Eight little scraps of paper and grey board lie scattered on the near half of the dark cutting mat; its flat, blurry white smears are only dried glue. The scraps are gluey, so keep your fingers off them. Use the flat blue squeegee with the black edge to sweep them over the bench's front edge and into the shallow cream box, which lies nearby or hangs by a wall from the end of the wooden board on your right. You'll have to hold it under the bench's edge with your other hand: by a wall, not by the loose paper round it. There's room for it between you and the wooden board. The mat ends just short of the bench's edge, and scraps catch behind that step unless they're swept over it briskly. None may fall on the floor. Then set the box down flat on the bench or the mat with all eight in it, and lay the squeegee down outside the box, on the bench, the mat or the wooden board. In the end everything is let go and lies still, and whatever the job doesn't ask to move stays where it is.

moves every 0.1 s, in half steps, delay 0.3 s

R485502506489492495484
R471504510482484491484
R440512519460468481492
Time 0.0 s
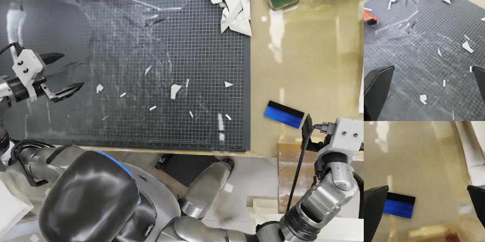C581 R551678263510565575598507481082e523659199 L412661292563564544560496420082e372654240

R421520526446456474500
R409526527435450469500
R409538519431450467500
R431552506432442469500
R452564497435434472500
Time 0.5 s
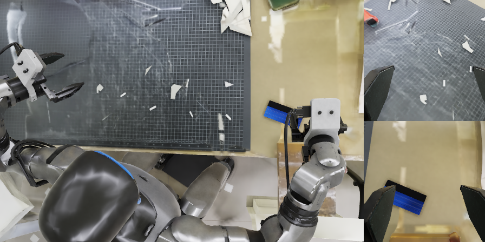C581 R539677268503579561600493504067e524653205 L412661292563564544560496420082e372654240

R482568488444426475500
R500568486449422479500
R510562486456420482500
R510554490459420482500
R512540492468438486500
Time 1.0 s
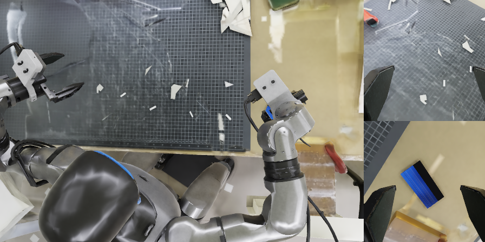C581 R526686269500597522580487558067e523643219 L412661292563564544560496420082e372654240

R511526495478454489500
R511510498488476494500
R507500503497490495500
R505494507
R503494508
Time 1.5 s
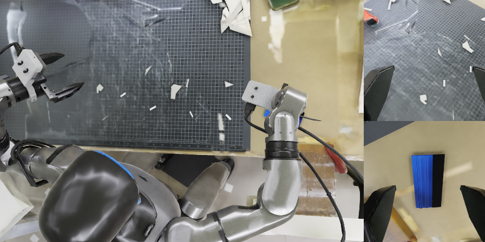C581 R527697266502600498542501591067e521645225 L412661292563564544560496420082e372654240

R505494507
R503494508
R503496505
hold
hold
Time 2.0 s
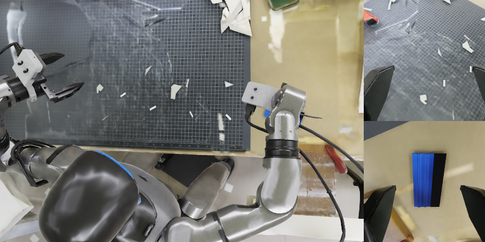C581 R528697266504600497540501592067e521645225 L412661292563564544560496420082e372654240

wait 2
R502516499503500508500
R504532499505500518500
R502552499507500524500
R498562501510502525500 Le497486485
R496556501507502517500 Le496482481
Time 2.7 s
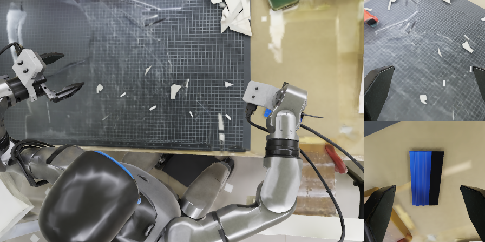C581 R529698266503600498540501592067e520646226 L412661292563564544560496420082e372654240

R496544501504502509500 L504496499
R496522501503500505469 L504492502
R498512497501500504469
R497506495499500503483
R497506495499502503491
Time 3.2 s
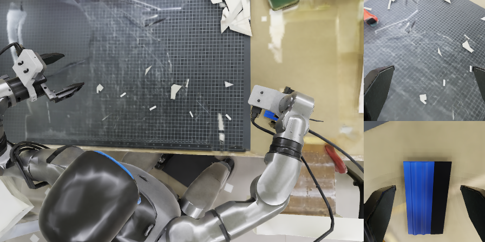C581 R529708267492600502540501592060e519652227 L412661292563564544560496420082e372652238

R497506495499502503491
R497506495499502503491
R497506495
R498506494
R497506495
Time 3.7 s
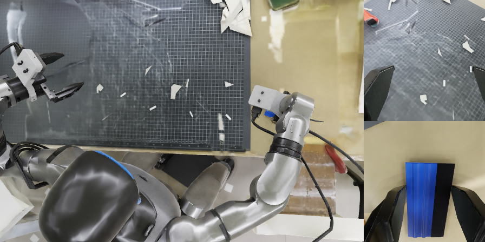C581 R529709267492600503540501592045e519652227 L412661292563564544560496420082e372652238

R498506497
R498488497
R496470498
R470440516503512515490
R448416541511524526490 Le497486485
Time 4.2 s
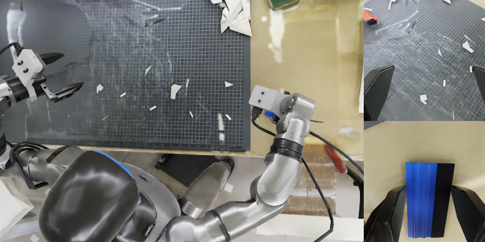C581 R529709267491600504541500591045e519652226 L412661292563564544560496420082e372651238

R408408571521544548490 Le497484482
R384412585526558562490e494476516
R366416602527568574490e487492524 L526508509502510492460
R359420612526568579490 L546524514498520487460
R362428613527568581490 L591550527498528472462
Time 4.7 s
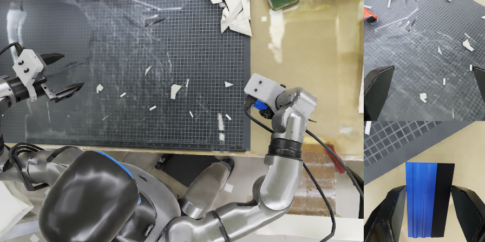C581 R518697273473595512557506582045e519650227 L412662292563564544560496420082e372650237

R375432608526568577490 L623568534499530460481
R379438603525566575490 L638578531503508442493
R379440603527566574490 L634584524507486432500
R409448583524556559490 L638580517505464423500
R442448567521544541490 L644574512507456422500
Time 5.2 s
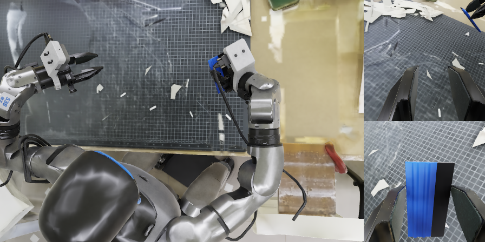C581 R488686297442564550581537546045e513656232 L429668299580548536546490412030e375659242

R478458542516526520490 L623556498504462436500
R489468522512510506490 L596540492505472455500
R500476510507502500490 L553518488505486479500
R492478506507498500490 L524504489503496491500
R492478506507498500490 L506496488
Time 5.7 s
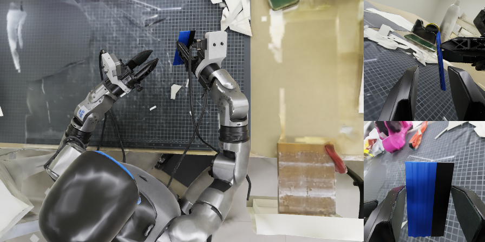C581 R471681311446538575576561523045e501670235 L456683305579499561556463426030e395688237

R492478506507498500490 L505494489
R492480503507498500490 L505492489
R495486503 L505492489
R497492502 L502492492
L501494494
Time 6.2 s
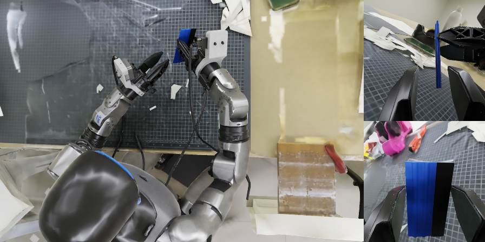C581 R471680311447537576576561524045e501670235 L460686305576494564558461428030e401691234

L501496497
hold
hold
hold
L510500508
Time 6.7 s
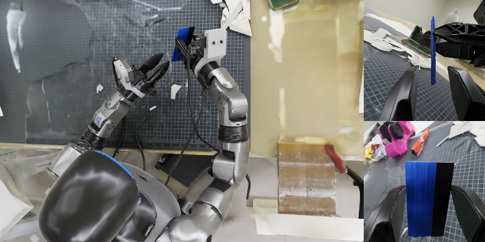C581 R471678312446535577576560525045e500670235 L461685304576492564557461428030e401691234

L520498515
L539498532498500504500
L554502543495500506500
L549504539495502506500
L537512528495502506500
L517512515496500505470
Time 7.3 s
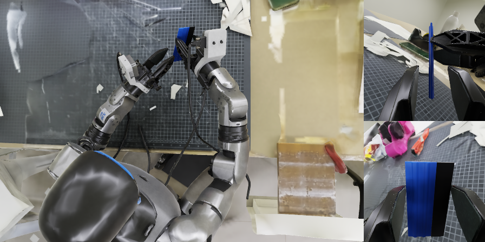C581 R471678312446535577576560525045e500670235 L466682308576491564556461427030e404692238

L507508507499500503470
L504504502501500502485
L504500499500502500495
L504500499500500500495
L503500501500500500495
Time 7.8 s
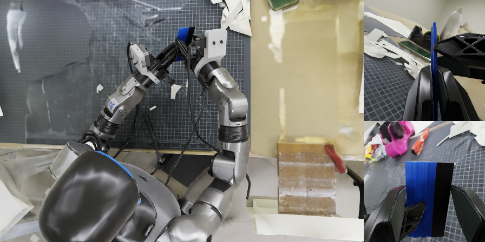C581 R471678312446535576576561525045e500670235 L471683312577494564557460428006e409693244

hold
hold
hold
hold
R499500498500498500519
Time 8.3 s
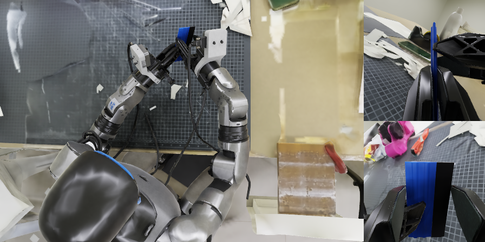C581 R471678312446535577576560525045e501670235 L471683312577494564557460428006e410693244

R499500498500498500519
R499502498499500498513
hold
hold
hold
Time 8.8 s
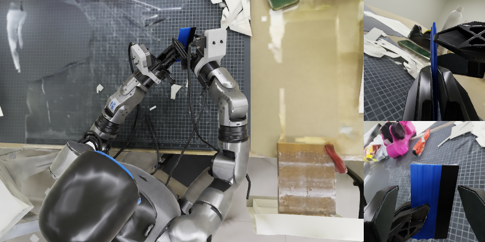C581 R471678312446535577575561526062e501670235 L472684312577495564557460428006e410693244

hold
R511496485
R521490471
R532490448492492496472 L484500487498502504495
R538492435483486490472 L467502474497504507495
R540516424465470473485 L435508445488518525495
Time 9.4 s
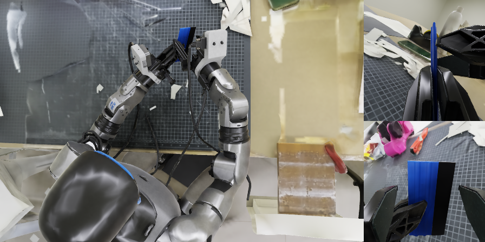C581 R472678310447537577577559525063e502669234 L472684312577494564557460428006e408693244

R536534419449458462500 L411506428478528539495
R540550421439454454500 L395504412472538551495
R546564419435458455500 L392506407468542556495
R556564408439456454500 L386524406468544559495
R559560396444454454500 L380536408468542559495
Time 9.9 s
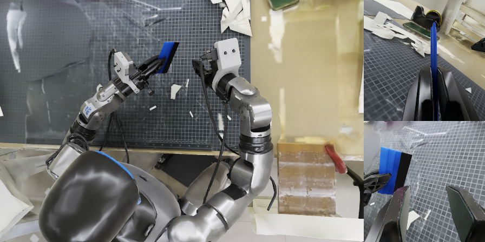C581 R480679296443561555582549530037e511661232 L458687303582515555557466425006e394686240

R555542369461442461500 L386544423472536554495
R546524349478432472500 L394546435476532550495
R537512343487426482500 L426544466488518535495
R521508347489424488500 L455540487495508521495
R515520353489442488500 L480538502498500508495
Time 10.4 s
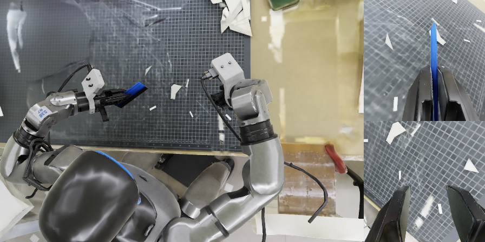C581 R491688273456590506580536548037e516644232 L433695280578560517544468416006e375664234

R512530353488460489500 L485540503499498506495
R499558362485502489500 L486534505
R491578375483536485500 L488528504
R484582389483550485500 L488518504
R492576408488548479500 L487512502496496505495
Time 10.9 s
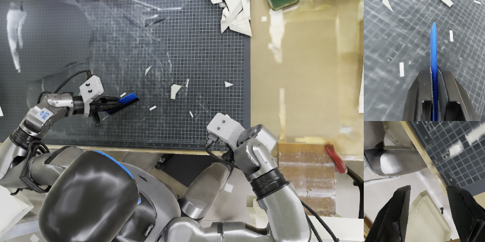C581 R497693238469593481559535573037e525639211 L427703277572569510541470414006e374661233

R503578430496536469500 L484512501496494505495
R509582445499526460500 L484512501496494505495
R515588451500520454500 L484510501495496506495e497486502
R517590447500518451500 L484510501496496508495e495486503
R523588445499520452500 L483512500496494508495
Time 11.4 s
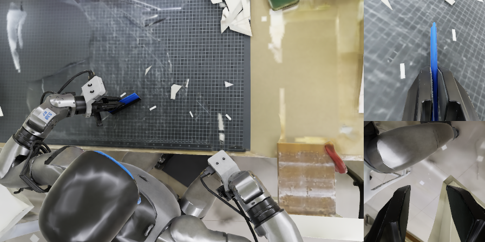C581 R494712216479596480582528550037e525648198 L428705277573568510540470413006e374661233

R524584447497520453500 L481512501496492508495
R552574459486532459500 L484512501496494508495
R574566470479542463500 L487508502496496505495
R597554479474552469500 L488508501496496505495
R596548485473556475500 L490506500
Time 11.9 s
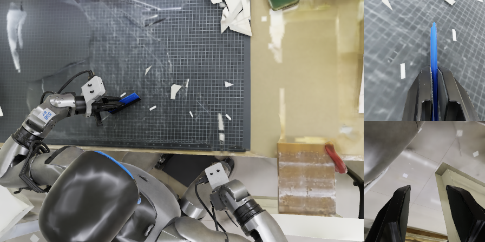C581 R496732207509598482592499539037e520664195 L428705277573568510540470413006e374661233

R583536486475548481500 L490506500
R567528481478540486500 L492506498
R545516476486522490500 L493506500
R527506476490510492500 L493506500
R512502479494504495500 L494504499
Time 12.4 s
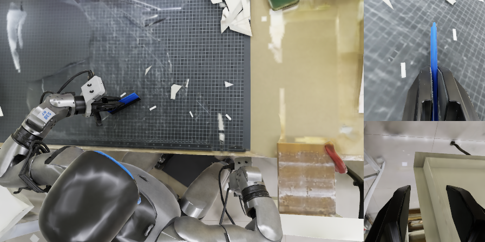C581 R512744209516592463599485507037e517670202 L428705277572568510540470414006e373660233

R510502483495502496500 L493504500
R509502484 L494506499
R506502484 L494506499
R506500488 L494506499
R503500491 L494504499
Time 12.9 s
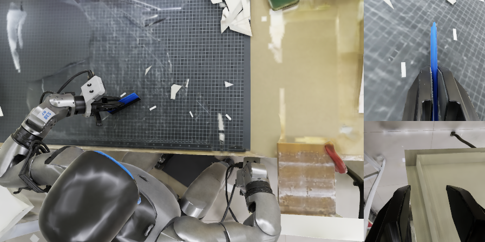C581 R515745208516590459598483501037e517671204 L427705277572568510541470414006e373660233

R503500493 L494506499
R501500494 L494504499
L494506499
L494504499
L494506499
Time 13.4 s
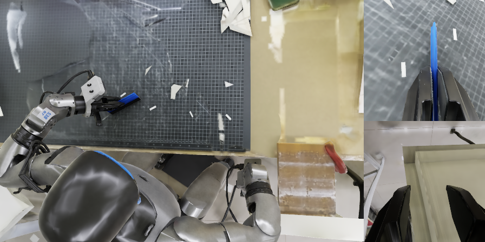C581 R516745207517589457598482501037e517671204 L427705277572568510541470414006e373660233

L494504499
L489506498
L485508496499496503495
L467508523501478504495
L454508549501462504495
L438508569503460508495
L430506578506464508494
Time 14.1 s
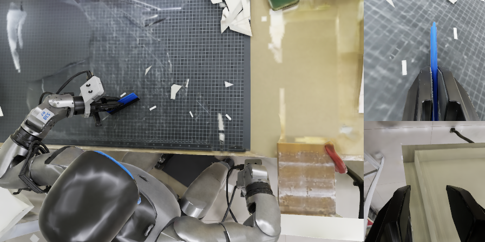C581 R516745206517589457598482501037e517671204 L426705277572568511542470414006e373660232

L426506576507480510494
L500500500500500500495
L500500500500500500494
L518498480
L509500489494506495494
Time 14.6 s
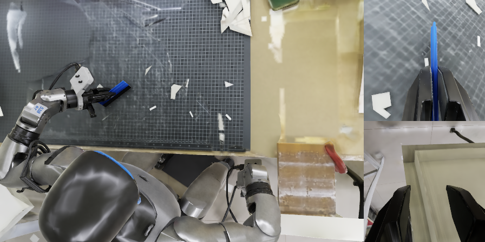C581 R516745206517589457598482501037e517671204 L419705286570568522555469422006e374661233

L508500490495504496494
L508500490495504496494
L515484483495504496494
L519468475496504498495
L523456474
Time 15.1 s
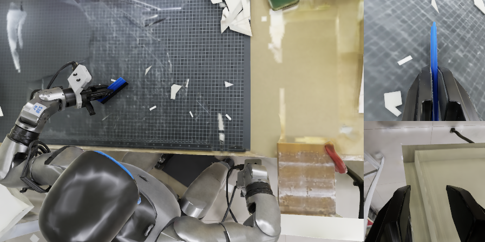C581 R516745206517589457598482501037e517671204 L419705287569569524556471423006e374661233

L527446486505504494494
L525456497509504492494
L517472503507502493495
L512484506507502495495
L509486506507502495495
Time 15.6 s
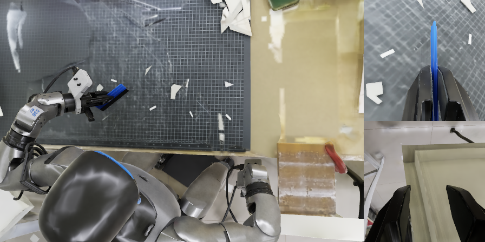C581 R516745206517589457598482501037e517671204 L420701281567571520556468424006e373659231

L512486506507502493495
L510484508507502493495
L509488506505502494494
L505492504
L504496502
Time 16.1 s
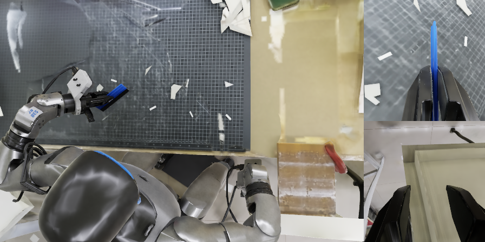C581 R516745206517589457598482501037e517671204 L421699281568571521556468424006e373659231

hold
hold
hold
hold
L489504502498516501495
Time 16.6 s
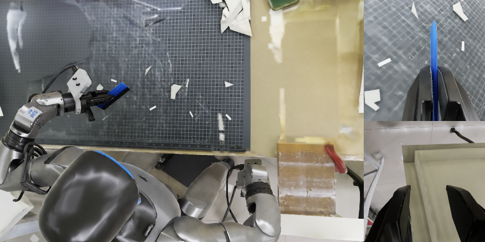C581 R516745206517589457598482501037e517671204 L422698282569569522555469423006e373659232

L478508508497532502495
L461526515496544505495
L454540515493548505495
L465546509496532505495
L477548502499512506495
L491532497
L494518499
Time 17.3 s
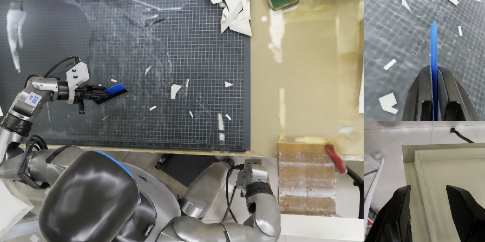C581 R516745206517589457598482501037e517671204 L419701284573568500532466412006e373656239

L485508525501492504495
L474506550501484504495
L463506567503478505495
L459508567502478506495
L455508565502478506495
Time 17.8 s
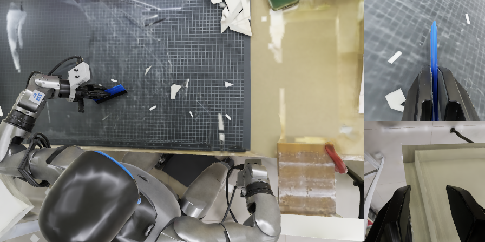C581 R516745206517589457598482501037e517671204 L417705285573568498530466411006e373658242

L452508565503478508495
L451508563503480508495
L451508563503482508495
L466494536500488507495
L482480505499496506495
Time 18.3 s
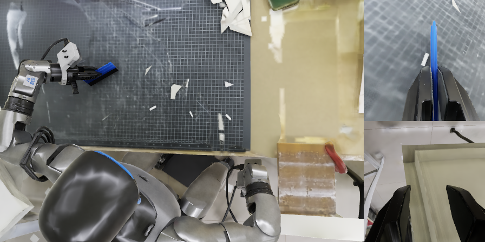C581 R516745206517589457598482501037e517671204 L409705300572569511543468416006e375659249

L497466509500494500495
L504458531502488492495
L497474563508476490495
L482498580509464492495
L466510553516454516495
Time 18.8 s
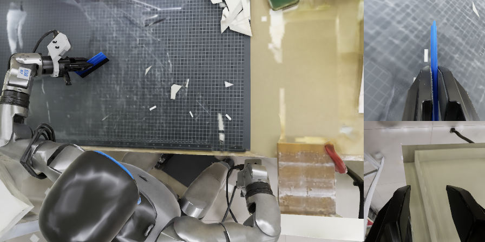C581 R516745206517589457598482501037e517671204 L404702306569570516550470419006e376657252

L451512517522446538495
L454492493529448553495
L462470502539452556495
L470472502530462547495
L476478500522472536495
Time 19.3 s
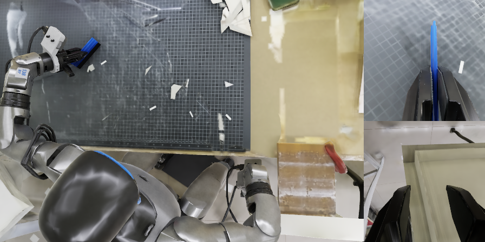C581 R516745206517589457598482501037e517671204 L397704314552574542575484436006e376659250

L484486501511486519495
L491492501506494508495
L493494505
L495494503
L495496503
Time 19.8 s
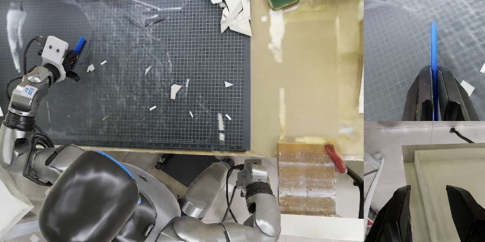C581 R516745206517589457598482501037e517671204 L392700314520575563588515454006e375663241

L495496503
L497498502
L497498502
hold
hold
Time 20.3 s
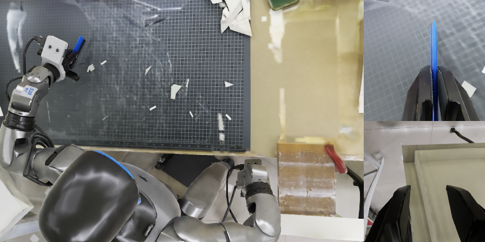C581 R516745206517589457598482501037e517671204 L391700314519575564588516455006e375663241

hold
L499510503499500498495
L499522503498500497495
L499532503497500495495
L499536503497500495495
L498526501
L500514500
L509510492497490499494
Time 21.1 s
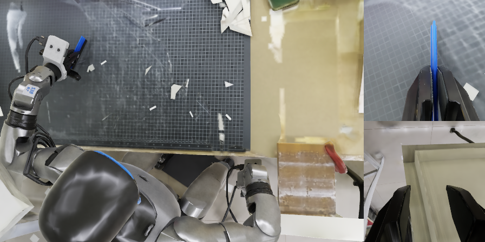C581 R516745206517589457598482501037e517671204 L391703315521575563588513455006e375664242

L521510488496480501495
L531510481496476501495
L536510478494476502495
L537510479494478502495
L535510481494480502495
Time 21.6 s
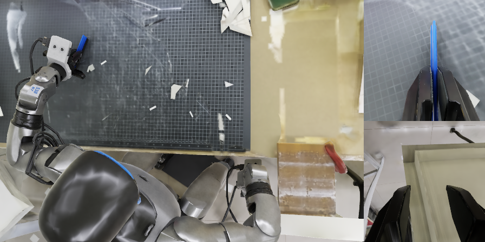C581 R516745206517589457598482501037e517671204 L393704315516574566592514463006e377668243

L532510483494482502495
L531510486494484502495
L531510486494486502495
L534510486495488503495e524518513
L539510485495490503495e517510510
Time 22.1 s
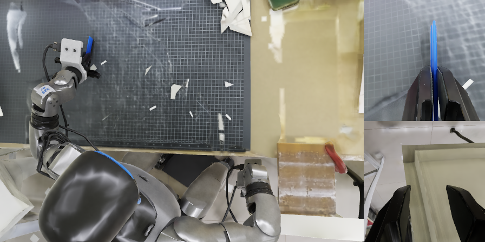C581 R516745206517589457598482501037e517671204 L399704313502574568597514482006e384678246

L547510487496494501495
L571510487496508498495
L589510485496522498495
L601510481496534501495
L601508477497538502494
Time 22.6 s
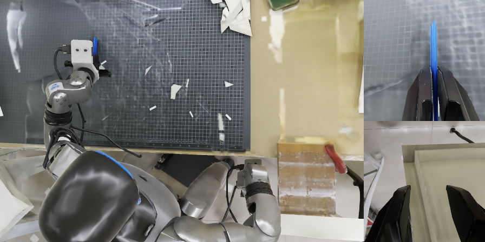C581 R516745206517589457598482501037e517671204 L405704312492574567598517493006e390683249

L600508469497542502494e509496520
L600508465497542502495e506494520
L601508459496540501494
L601508457496536501494
L565498467497524499495
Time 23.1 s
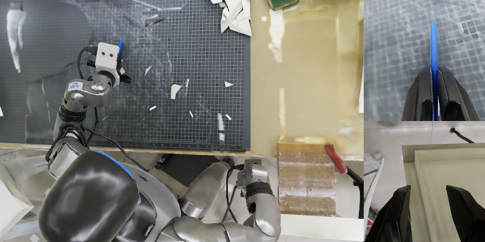C581 R516745206517589457598482501037e517671204 L423704310504573568594519473006e395684254

L532490480497514499495
L503470493499510498495e468460527
L497454502501508497495e456444535
L492464510503518498495
L493484517504528499495
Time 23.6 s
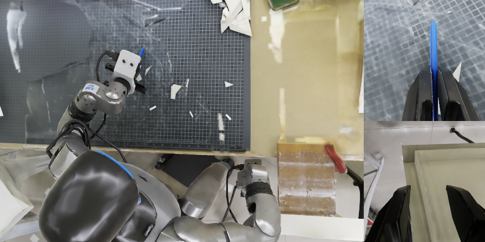C581 R516745206517589457598482501037e517671204 L435702305514574566588520458006e397684257

L488502525505530507495
L484512530502526513495
L491512518498516511495e488478508
L495506511499506506495e490480507
L506504501
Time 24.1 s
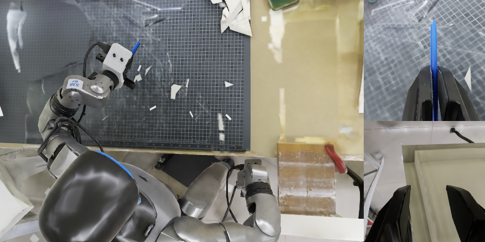C581 R516745206517589457598482501037e517671204 L432698309524572564580522445006e390676260

L508504497
L506502498
L504502499
L504502499
hold
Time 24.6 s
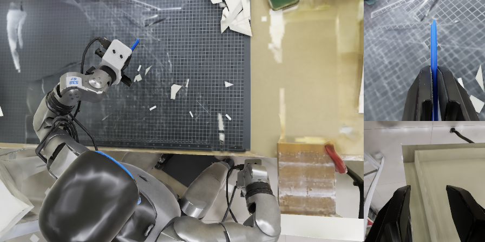C581 R516745206517589457598482501037e517671204 L431699311524574563577525441006e388673261

hold
hold
hold
L498512501497500495495
L497524499493500490495
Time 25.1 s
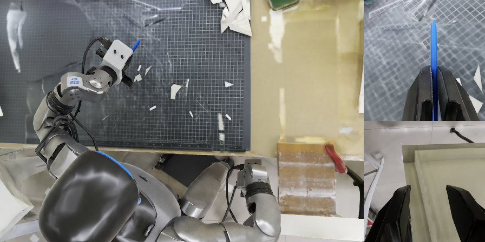C581 R516745206517589457598482501037e517671204 L432699311525574563577524441006e388674261

L492532503492498488495
L493530505494496487495
L496518505497498492495
L497510502
L520510479
L543508460
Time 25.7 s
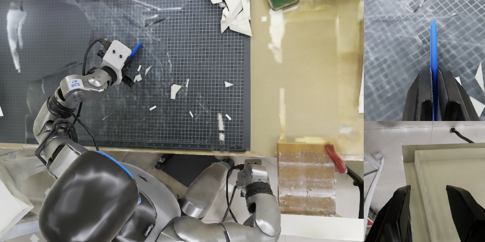C581 R516745206517589457598482501037e517671204 L432704311530574560579515441006e388676258

L563508444493506500494
L567508439493510500494
L568510436494508502495
L573508433494508502495
L576508428493522500495
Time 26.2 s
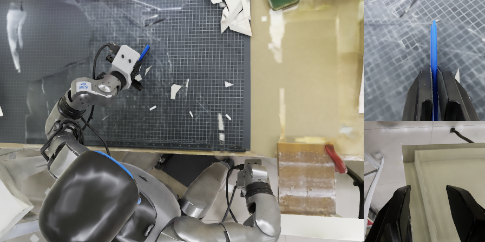C581 R516745206517589457598482501037e517671204 L439704307530573561580515442006e393680259

L577508425493538500495
L572508421496552501495e513496515
L569508413496562501495e508490519
L560508407496562501495
L557506403496558501495
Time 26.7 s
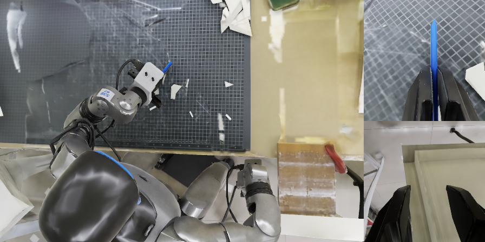C581 R516745206517589457598482501037e517671204 L455704295537574556572514432006e403685260

L532496434497540502495
L511486466497526502495
L503466491496524501495e487452548
L509454499497528499495e488436560
L534470486494542499495
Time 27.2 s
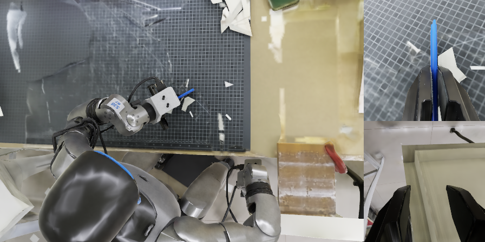C581 R516745206517589457598482501037e517671204 L466704281555574538543514411006e406683264

L558496467490554500495
L570512468492564503495
L574516480499564503495e547476529
L567518488501562504495e530452540
L562520484501562504495
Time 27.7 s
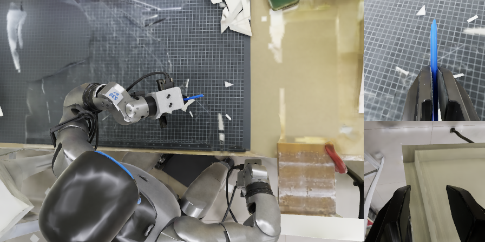C581 R516745206517589457598482501037e517671204 L475697277565574517514510401006e408675274

L511518466485568510495
L453514464475570517495
L398506461465568524495
L378496453459570526495
L359492454459572528495
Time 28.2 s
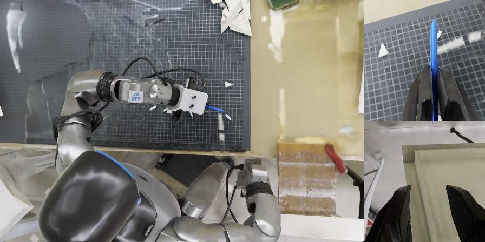C581 R516745206517589457598482501037e517671204 L485700273561577481465504406006e414666281

L354488455456574528495
L384490466466558521495
L415494476475542517495
L458496488487522509495
L483498497495508503495
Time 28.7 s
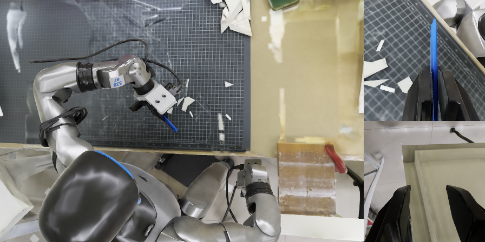C581 R516745206517589457598482501037e517671204 L456700263522572434427468440006e402656280

L497498499
hold
hold
L498510501
L498524501
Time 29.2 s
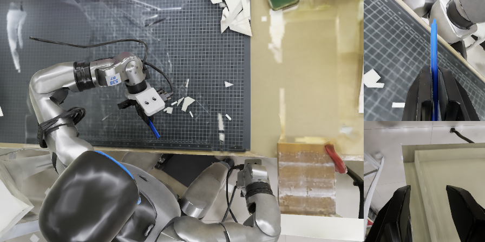C581 R516745206517589457598482501037e517671204 L448700260508568427421459453006e400655280

L499536506
L501538504
L501524504
L502510503
L521510517502494499495
L542508529503490498495
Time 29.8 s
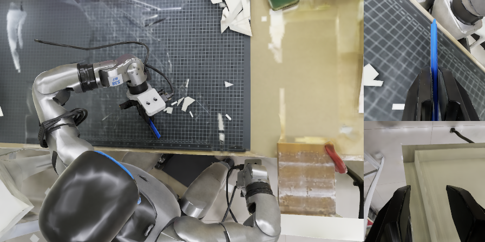C581 R516745206517589457598482501037e517671204 L447705260508567426421459454006e401658279

L557508541505486497494
L559506547507486495495
L556508549508484497495e545498515
L556506549508486497495e546494514
L552508547506486498494
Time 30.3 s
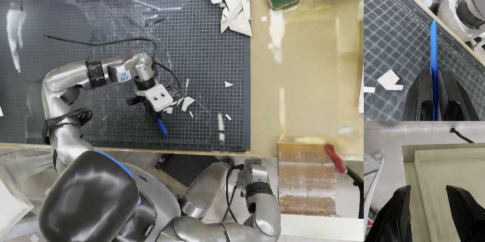C581 R516745206517589457598482501037e517671204 L454705263510565425421459454006e406660281

L550508544503486498494
L550508548507480495494
L551508550509476496494
L550506555509468496494
L550506558509462496494
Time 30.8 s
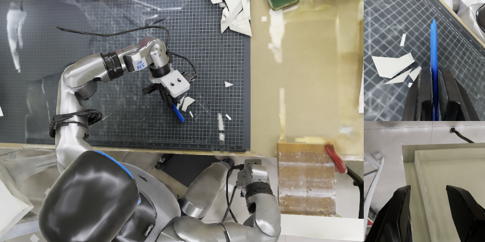C581 R516745206517589457598482501037e517671204 L465705271515566427423461449006e416660283

L547508565509456499494
L545508566509452499494
L542508571509448499494
L538508573509448499494
L536508580507450500494
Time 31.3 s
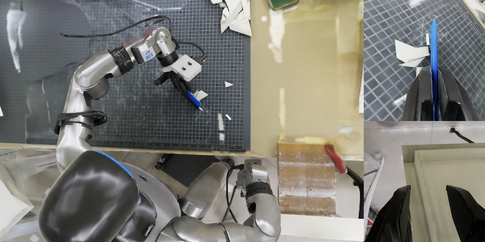C581 R516745206517589457598482501037e517671204 L474705281532567433435464433006e423661283

L531508583508452502494
L514496556507468503494
L499482527507482503495
L498462508510484500494
L512442499514482495494
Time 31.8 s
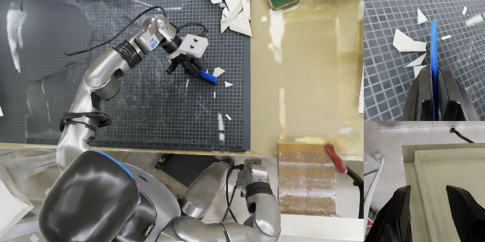C581 R516745206517589457598482501037e517671204 L483705296552568449460467415006e428660283

L540442516531468486494
L561452538548456481494
L568480555559450486494
L568500563564450494495
L552510554552458501495
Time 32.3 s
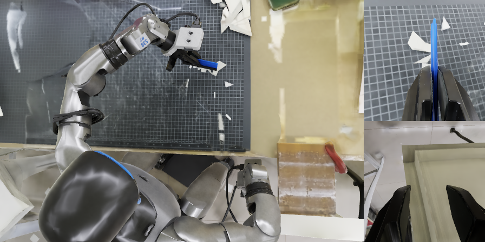C581 R516745206517589457598482501037e517671204 L484699303561575474478483404006e421657284

L536508545541468503494
L517500535526480502494
L506494520513490501495
L502490511506496498495
L505490504
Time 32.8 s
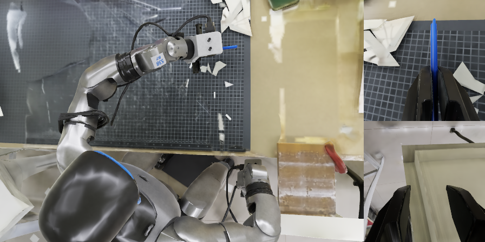C581 R516745206517589457598482501037e517671204 L495701313563575520508520402006e426662283

L507488503
L507486503
L507488503
L504492502
L503494501
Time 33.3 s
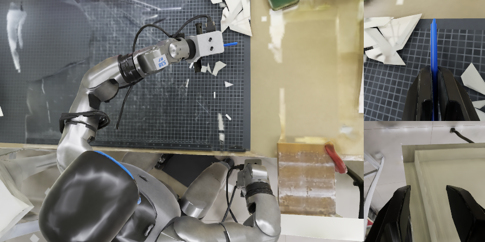C581 R516745206517589457598482501037e517671204 L494701314562575524511523403006e426663282

hold
hold
hold
hold
R500496493492504503500 L506510501501496502495
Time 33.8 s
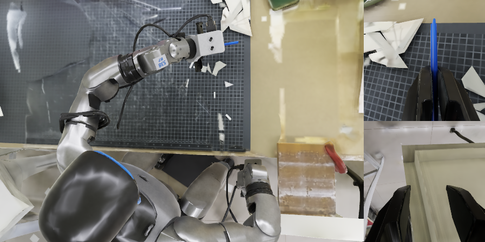C581 R516745206517589457598482501037e517671204 L495700315563574525511524403006e427663282

R500492483487506506500 L512520499501490502495
R501486470475510510500 L516530501503486501495
R501484463470512513500 L512534504504482502495
R504484463469512512500 L503526505502488503495
R506486467474508508500 L499514506501494502495
R507490478483504504500 L498510477499504503494
R506494488493500500500 L504510449499510503495
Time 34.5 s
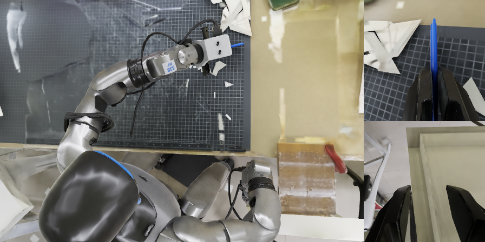C581 R516743202507583445599489497037e516671207 L499704314561573531517526405006e430665281

R505498497499500498463 L507510422499518503495
R504498499499500498463 L508508417498520501495
R504498499499500498479 L506508413497526502494
L502508416498530504495
Re504492509 L497508415498534504494
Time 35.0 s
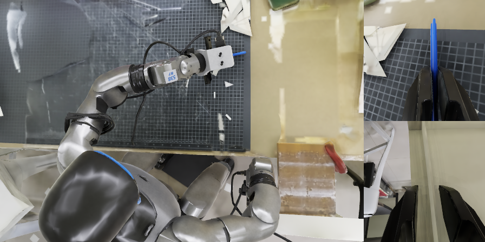C581 R516742199503578438600492494012e516671210 L500704307562572530513528405006e430667280

Re505490511 L493510412497534502494
L487510411497532502495
L487510411497528502495
L490494451497524502495e493502500
L495478493497520502494e495482511
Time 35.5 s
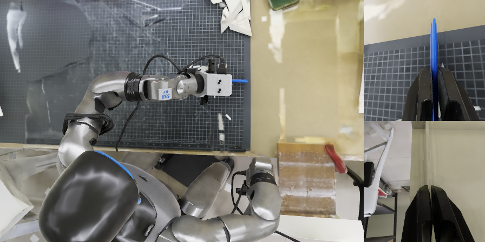C581 R516742199504578437600492495002e516670211 L501704290567572516491529405006e427669279

L476456529488512494495
L454440542479504483494
L446460530470482484494
L455482512466466487495
L490510510479460505495
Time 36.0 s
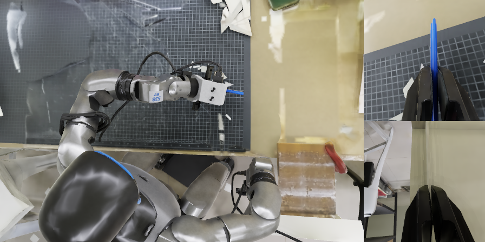C581 R516742199504578437600491495002e516670211 L497699286569572504478526406006e424667281

L514524517493460522495
L517526510498476521495
L494524509497486517495
L487514506497494507495
L493508497
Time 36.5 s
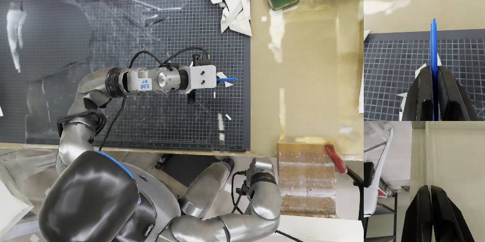C581 R516742199504578437600491495002e516670211 L494696291569572511501514401006e421669280

L498506494
L498506494
L498506494
L498504497
hold
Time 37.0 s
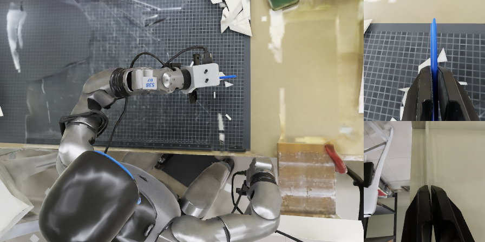C581 R516742199504578437600491495002e517670211 L493698292565575514505514401006e423669280

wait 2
R500498493 L515502514506504501495
R497496485 L529502531513508501495
R488494462 L553508563526512502495
R476496444 L570514580533516502495
R466502433506498505499 L555532569528514502495
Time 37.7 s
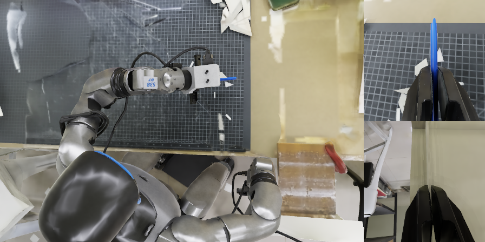C581 R517741198505578437599490495002e517669210 L495699292565575512503513401006e424669280

R457512435513496508499 L530546550522508504495
R441528446527490515499 L509540528514504503495
R433540459540484519499 L505530514508502502495
R439540482552476522499 L498518508
R447532498559474525499 L493516505
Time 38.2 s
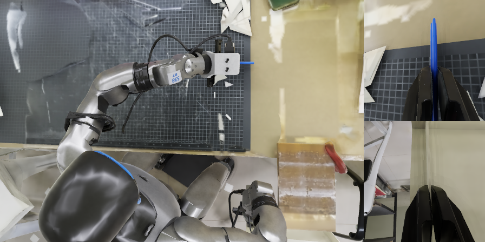C581 R512741184503580439600492495002e519666198 L506704303566573518494528404006e433664281

R469514526563472527499 L486516469499518506494
R485500545562472530499 L479516434496538505494
R494490555562470530499 L475514408493534507495
R493486553560470531499 L476514398490520507495
R485480552559470530499 L480512414493498507495
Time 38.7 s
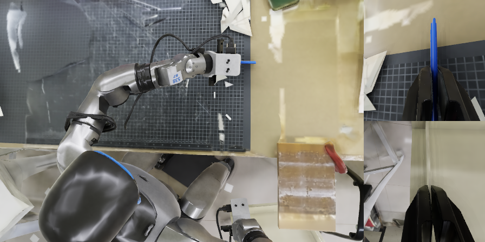C581 R505746181497597474599506510002e518660185 L506704303569571516489531406006e432665280

R476476546558470531499 L485512430492484506494
R450464544557468529499 L487512446493474507495e516548467
R432456542554468528499 L488510447490474507494e523554460
R406450543554466528499 L487492475493478507494
R394450544554464528499 L487474502497482507494
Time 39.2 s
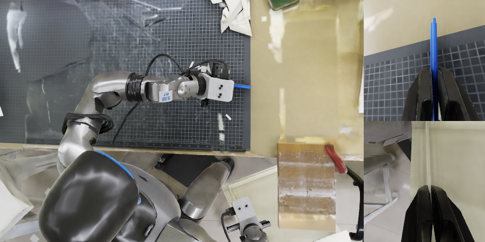C581 R505742192479596518592514536002e518655181 L504704287569571512486530406006e428669279

R383452545554462528499 L484452523505482514494
R374454546554460528499 L484434530509482520494
R393464532542468522499 L471456528508484522495
R414470520531474520499 L452488533505482518494
R449480506516486513499 L452522529496484498494
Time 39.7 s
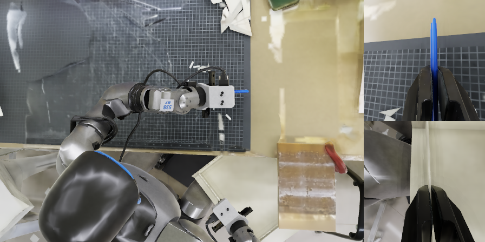C581 R488733203455577545577508563002e517657179 L502699284563575521499527404006e433674275

R468486496507492510499e489506488 L463534523491484477495
R484492491e491500487 L484522511496490476495
R484494494501498504499 L506498498501500484495
R482494495499498506499 L512490499503502493495
R483494493499498506499 L504498499
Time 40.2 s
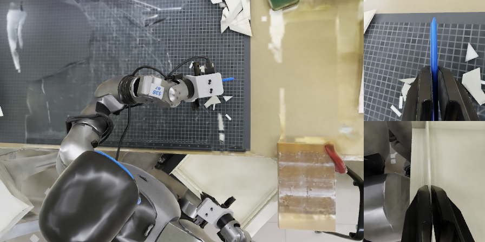C581 R477730207443565551567501574002e515661179 L491700291557577528512525404006e429673277

R484494491499498506499 L502498503
R491496494 L502498503
R493498497
hold
hold
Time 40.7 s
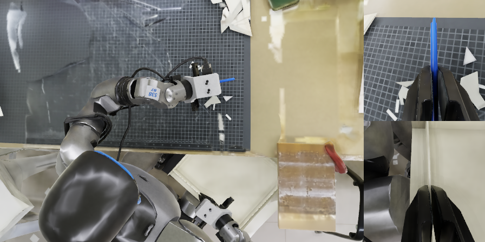C581 R476729207442564550567502575002e515661178 L492700290561574527513524404006e426674277

hold
hold
L503512501493504500494
L504524499486506500495
L504534499480508499495
L506536498477508499495
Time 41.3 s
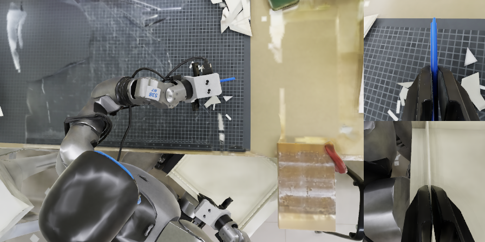C581 R475729206441563550566503575002e515661178 L493700290561574527513524404006e426674277

L506522501486506500495
L502512499493502500494
L497510471
L499510442
L498508423496502505494
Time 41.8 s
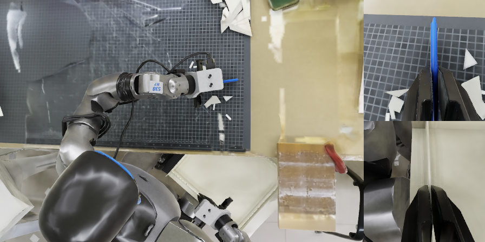C581 R475729206441563550566503575002e515661178 L495704291564575516509513401006e425673278

L500506415495504506494
L499506418496502505494
L499506421
L500504422498506504494e521524464
L500504422498510504494e519516472
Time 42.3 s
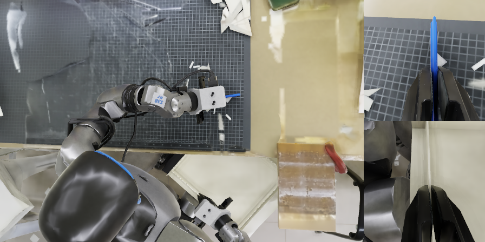C581 R475729206441563550566503575002e515661178 L496705279564575517510514402006e429678272

L500506415498522504495
L500506408497534502495
L488506387499552503495
L481506360498566501495e508494504
L471504345464558508495e506498498
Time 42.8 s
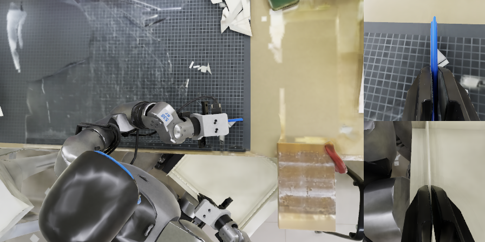C581 R475729206441563550566503575002e515661178 L498705263564576514504514401006e434684264

L462502346432542518495
L470502394442524518494
L485498450470510509495
L494488487489504502495
L498476497494504502495
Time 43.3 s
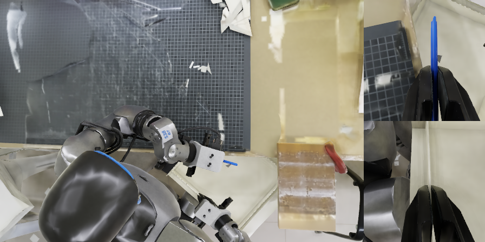C581 R475729206441563550566503575002e515661178 L495705236560577477470494405006e436684264

L499462527492494498494e496468544
L499454552489486498495e481460557
L493470588480462489494
L490484604475444481495
L485498640480426478495
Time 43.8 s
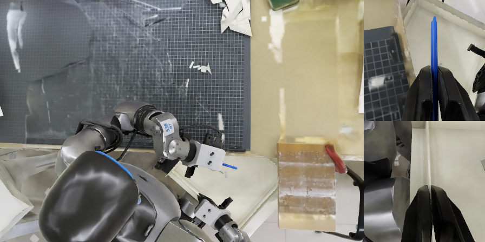C581 R475729206441563550566503575002e515661178 L495701239560576473472489405006e435682266

L485496658487420477495
L472494656499424491495
L458494650510430508495
L446498640517436525495
L437502631520440532494
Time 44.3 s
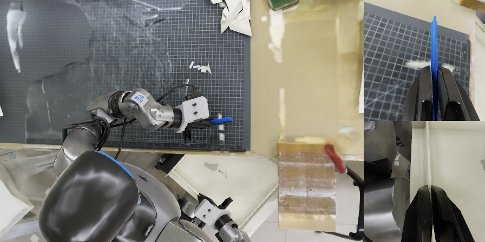C581 R475729206441563550566503575002e515661178 L490700267575566498517477404006e419683269

L431504635521438537495e515480521
L426506639522436538494e521480520
L439508608516450533495
L453508579513462525495
L472506541507480514495
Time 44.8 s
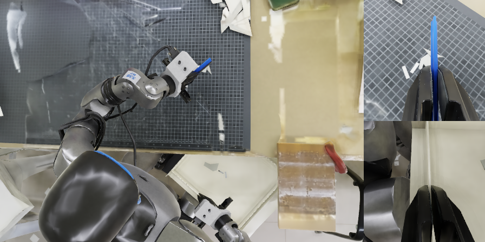C581 R475729206441563550566503575002e515661178 L477699300551574544565501424006e418679273

L487506516502492506495
L497504502
hold
hold
hold
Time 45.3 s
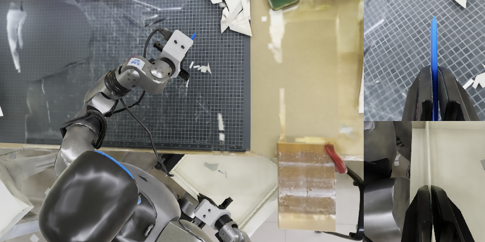C581 R475729206441563550566503575002e515661178 L470699313530576557578515440006e420676275

hold
L502512499502500506495
L502526499504500512495
L502536499504500517495
L502538499504500517495
L502526499502500511495
L500514500
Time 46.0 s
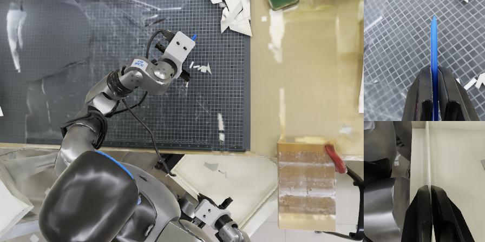C581 R475729206441563550566503575002e515661178 L470702313527577558577519440006e421677275

L523512474498512504494
L547512453498524504495
L564512431497534502494
L569510423497538502494
L563508422497538502494
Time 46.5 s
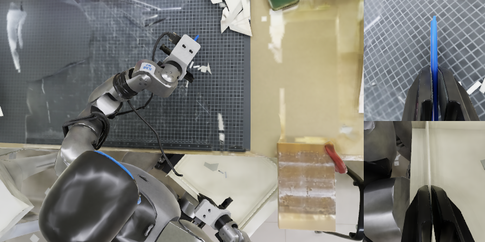C581 R475729206441563550566503575002e515661178 L472704312524576561575525439006e424677274

L559508420497538502495
L556508415498536501495
L553508412498536501495e533514474
L547506409498538501495
L541508408497540502495
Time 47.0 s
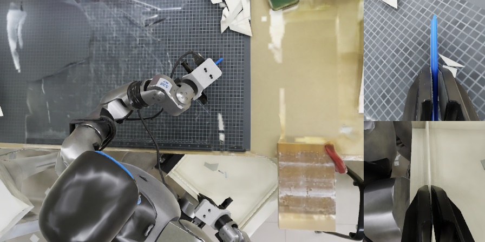C581 R475729206441563550566503575002e515661178 L486705298538576553557526422006e431678272

L533506407499542503495
L531506401498546504495
L524506398497550502495
L519506397498550501495
L512506394494550502495
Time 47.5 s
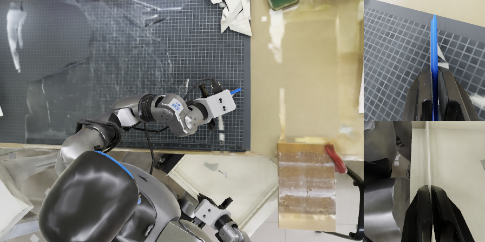C581 R475729206441563550566503575002e515661178 L497705280551576540534526409006e437680268

L507506393489552502495
L493504378485560503495
L484504358481568504495
L474502350439556510494e501496504
L468502355401540522495e491502504
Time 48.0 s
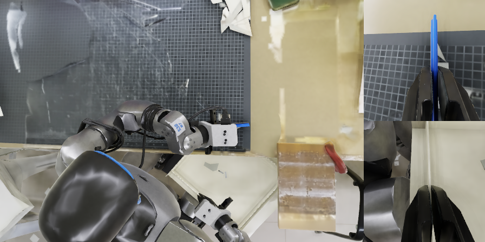C581 R475729206441563550566503575002e515661178 L502705260561577518500524403006e440680266

L476500402422520520495
L485500447459510511494
L500484490487502502495
L503474501491502501495
L500460532496498498495
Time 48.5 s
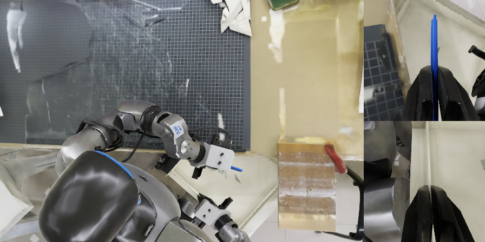C581 R475729206441563550566503575002e515661178 L498706234554578467469481407006e439680266

L494452555498492494495
L478468588505480482495
L467484603508474473495
L455494621519472472495
L453486629528474478495e391482525
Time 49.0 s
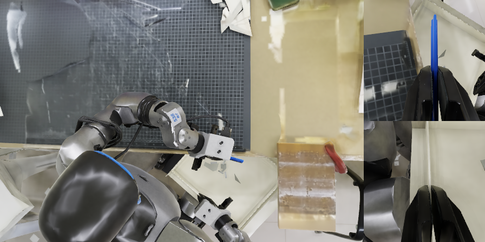C581 R475729206441563550566503575002e515661178 L498700242557576468473480406006e436676271

L443476632538482491495e409454534
L433472632542488505495
L446476598534494511495
L460482572526494509495
L481492532511498505495
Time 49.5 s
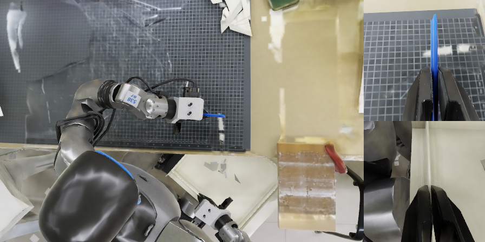C581 R475729206441563550566503575002e515661178 L485699271568573494489502401006e415674277

L491496518506498501495
L499498506
L499500506
hold
hold
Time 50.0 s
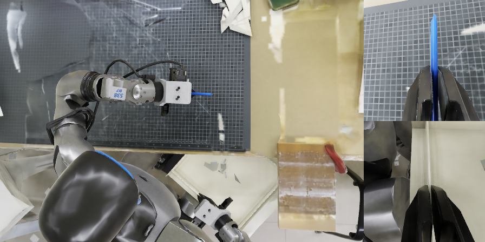C581 R475729206441563550566503575002e515661178 L478696282564576506490516402006e408666279

hold
hold
hold
hold
hold
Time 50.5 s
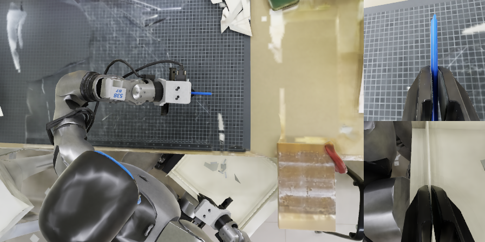C581 R475729206441563550566503575002e514661178 L478696282564576506491516402006e408666279

hold
R504500499498512501499 L478500508494488499495
R508502502498524501499 L459500514489478498495
R517504500498546501499 L414496523475456495495
R525506505498560501499 L383490532465438492495
R532508500497566499499 L369486539463430489495
R536508499496566498499 L381474543469432483495
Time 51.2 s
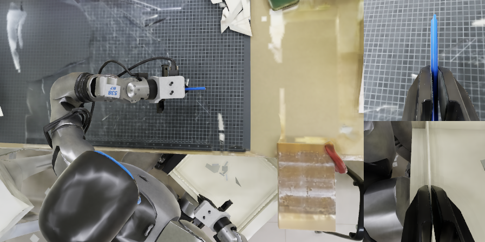C581 R475729206445563555573504569002e513661176 L471697286563577511503512401006e402666276

R545510488495568496499 L382478550473436475495
R551512479497570495499 L374482558478438469495
R562516467495572493499 L369490564485442471495
R570516457496572491499 L365500562487446477495
R579516445495572489499 L398516542487462485495
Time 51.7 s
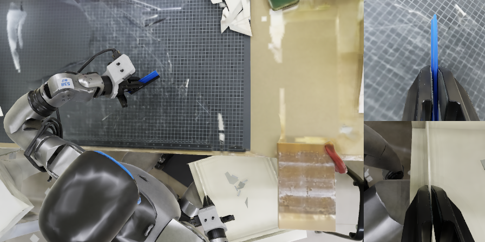C581 R480731206478565573597505525002e507663170 L439701291559578518553479417006e380660258

R582516439495570489499 L426526527489472488495
R583510430496568491499 L465524512495486493495
R583502423496566491499 L483524500496494498495
R586490409495566493499 L498516494497500499514
R589482400497568495499 L500510493496502501511
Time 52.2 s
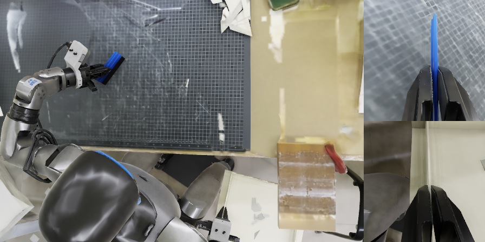C581 R494734199522566572596500471002e498666165 L416703302562571532572463441006e376663246

R584466389497568499499e478462469 L500506493497502499512
R577452383499566503499e486444466 L498506494496500501505
R563424401503562501499 L493494490
R552406420506558498499 L485484486
R518388456508544494499 L475462481
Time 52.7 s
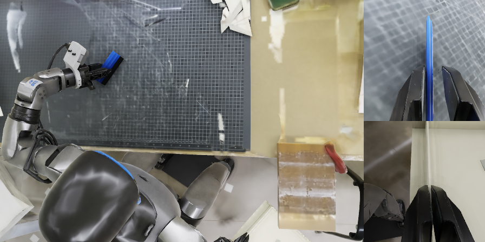C581 R511731181553567552570499429002e492663161 L415705302563571532572462442019e376664245

R497380482510536490499 L470446477
R479386515511520488499e489418491 L472424481
R469394536512510489499e472420490 L477412484
R466412567511494488499 L490418490
R468424595513480486499 L498434494
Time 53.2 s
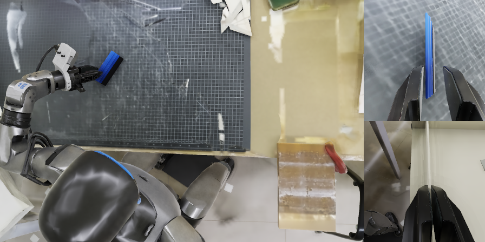C581 R518708168571564531540499409002e494645156 L409699299561572532574463444020e374660242

R463452618509464489499 L503462493
R462472631505454489499 L501484494
R464490642499444491499 L501496494
R469500641494442492499 L501500494
R481506642492438491499e539518507 L501500494
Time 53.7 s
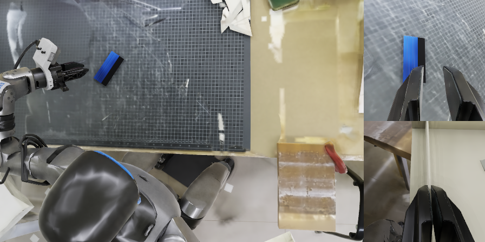C581 R510691184573556541547503412002e488631155 L407686298562572533573464442020e373654242

R491510642490438492499e560530517 L499500496
R503512631488440494499
R512514623487446495499
R508514616485444496499
R499512618484440499499
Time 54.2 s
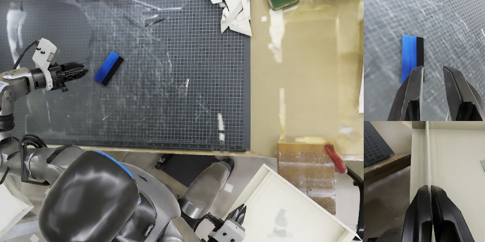C581 R505692215549553569583496444002e496634158 L407685297562572532573463443020e373654242

R488510613483436500499
R480508609484436501499
R473512594481436504499
R467516586478436503499
R458518566476436504499 Le498490497
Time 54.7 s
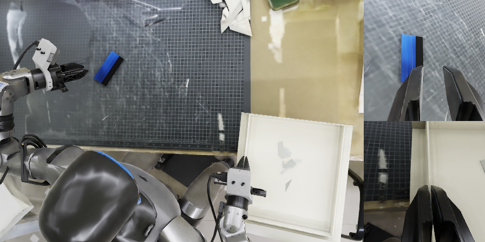C581 R505693242513557581599489491002e515640173 L407685297562571532573462443020e372654242

R455518551478434503499 Le498490497
R453516530481436501499 L502498503
R455508524487438499499 L502498503
R445504509493436500499
R437502500497434502499
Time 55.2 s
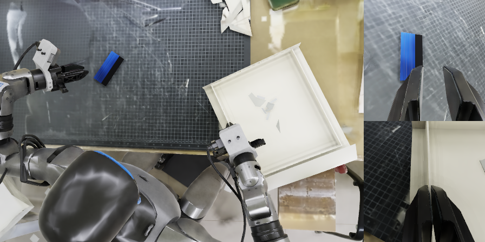C581 R495694259469564570590497544002e522652187 L407686297562572531573462443020e372653241

R427500485501430504499
R420498480505430507499
R421502477506432505499
R422504479506434505499
R446512489507450503499
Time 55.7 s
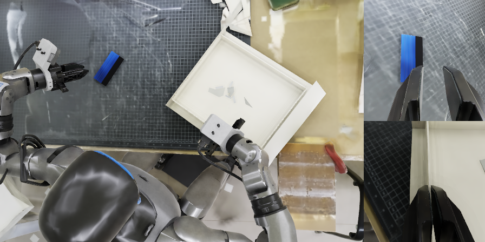C581 R481696257435565540556505583002e523659199 L408685297562572532573462442020e372653241

R469522497506466501499
R490524507506482498499
R496518512508490497499
R500508510506494498499
R497500509506496501499
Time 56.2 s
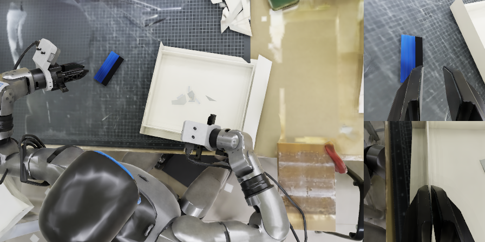C581 R468701251422561511520507598002e520665207 L408685297562571532573462442020e372653241

R501498509
R501498509
R503498508
R503498508
R503498508
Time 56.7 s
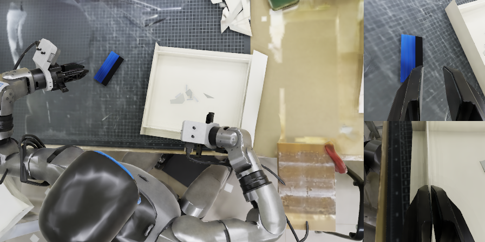C581 R468704252421561510516505599002e519667208 L408685297562572532573462442020e372653241

R503498508
R503498508
R503498508
R503498508
R503498508
R503498508
R503498508
R503498508
R503498505501500497519
R502498503501500497519
R502492506503502501513
R501490509
R504478509
R505464511
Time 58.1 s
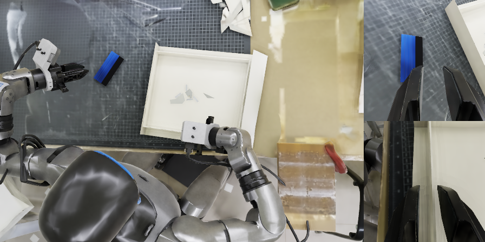C581 R468705251422561509516506599019e519667208 L408685297562572532573462442020e372653241

R511438509
R515416511
R530410508
R542412508
R542426508
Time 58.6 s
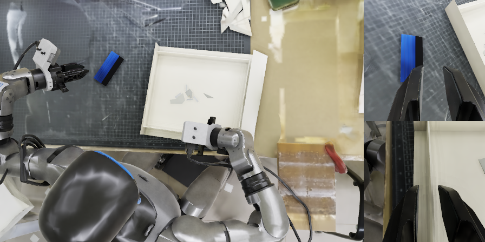C581 R470700251422562510517506598020e520664207 L408685297562572532573462442020e372653241

R536438509507498503500
R520460511506500501500
R511472512506500501500
R502480511
R502482511
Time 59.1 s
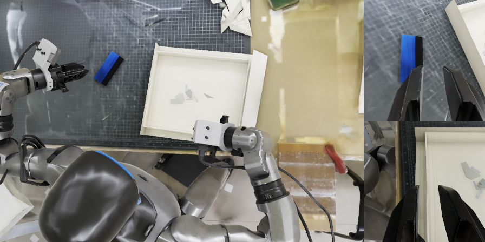C581 R478687251422562509516506598020e524656205 L408685297562572532573462442020e372653241

R502484511506502501500
R502484511506502501500
R501488509
R502492506
R501496502
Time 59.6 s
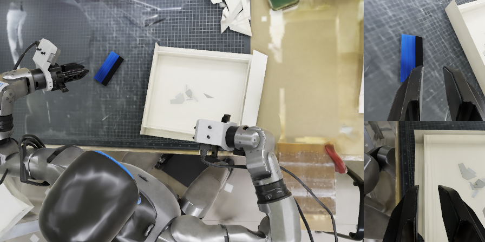C581 R478685251422562509516506599020e524656206 L408685297562572532573462442020e372653241

hold
hold
hold
hold
hold
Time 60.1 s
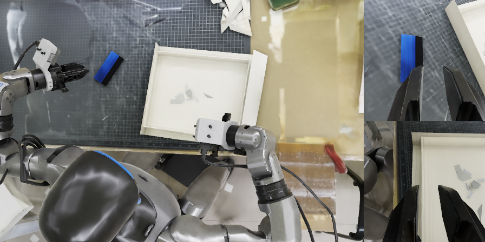C581 R479684252422561511517504599020e524655206 L408685297562572532573462442020e372653241

hold
hold
hold
hold
hold
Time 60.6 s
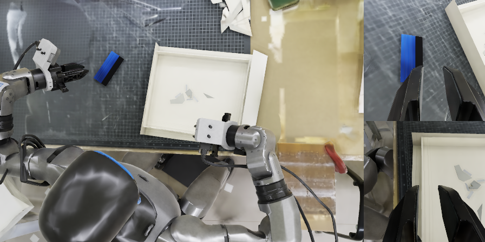C581 R478684252422561511517504599020e524655206 L408685297562572532573462442020e372653241

hold
hold
hold
hold
hold
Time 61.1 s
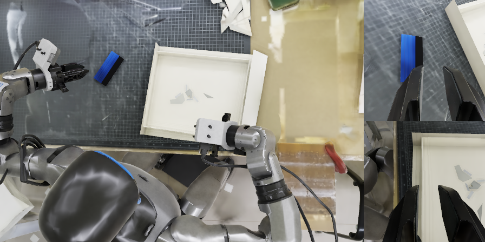C581 R478684252422561510516504599020e524655206 L408685297562572532573462442020e372653241

done
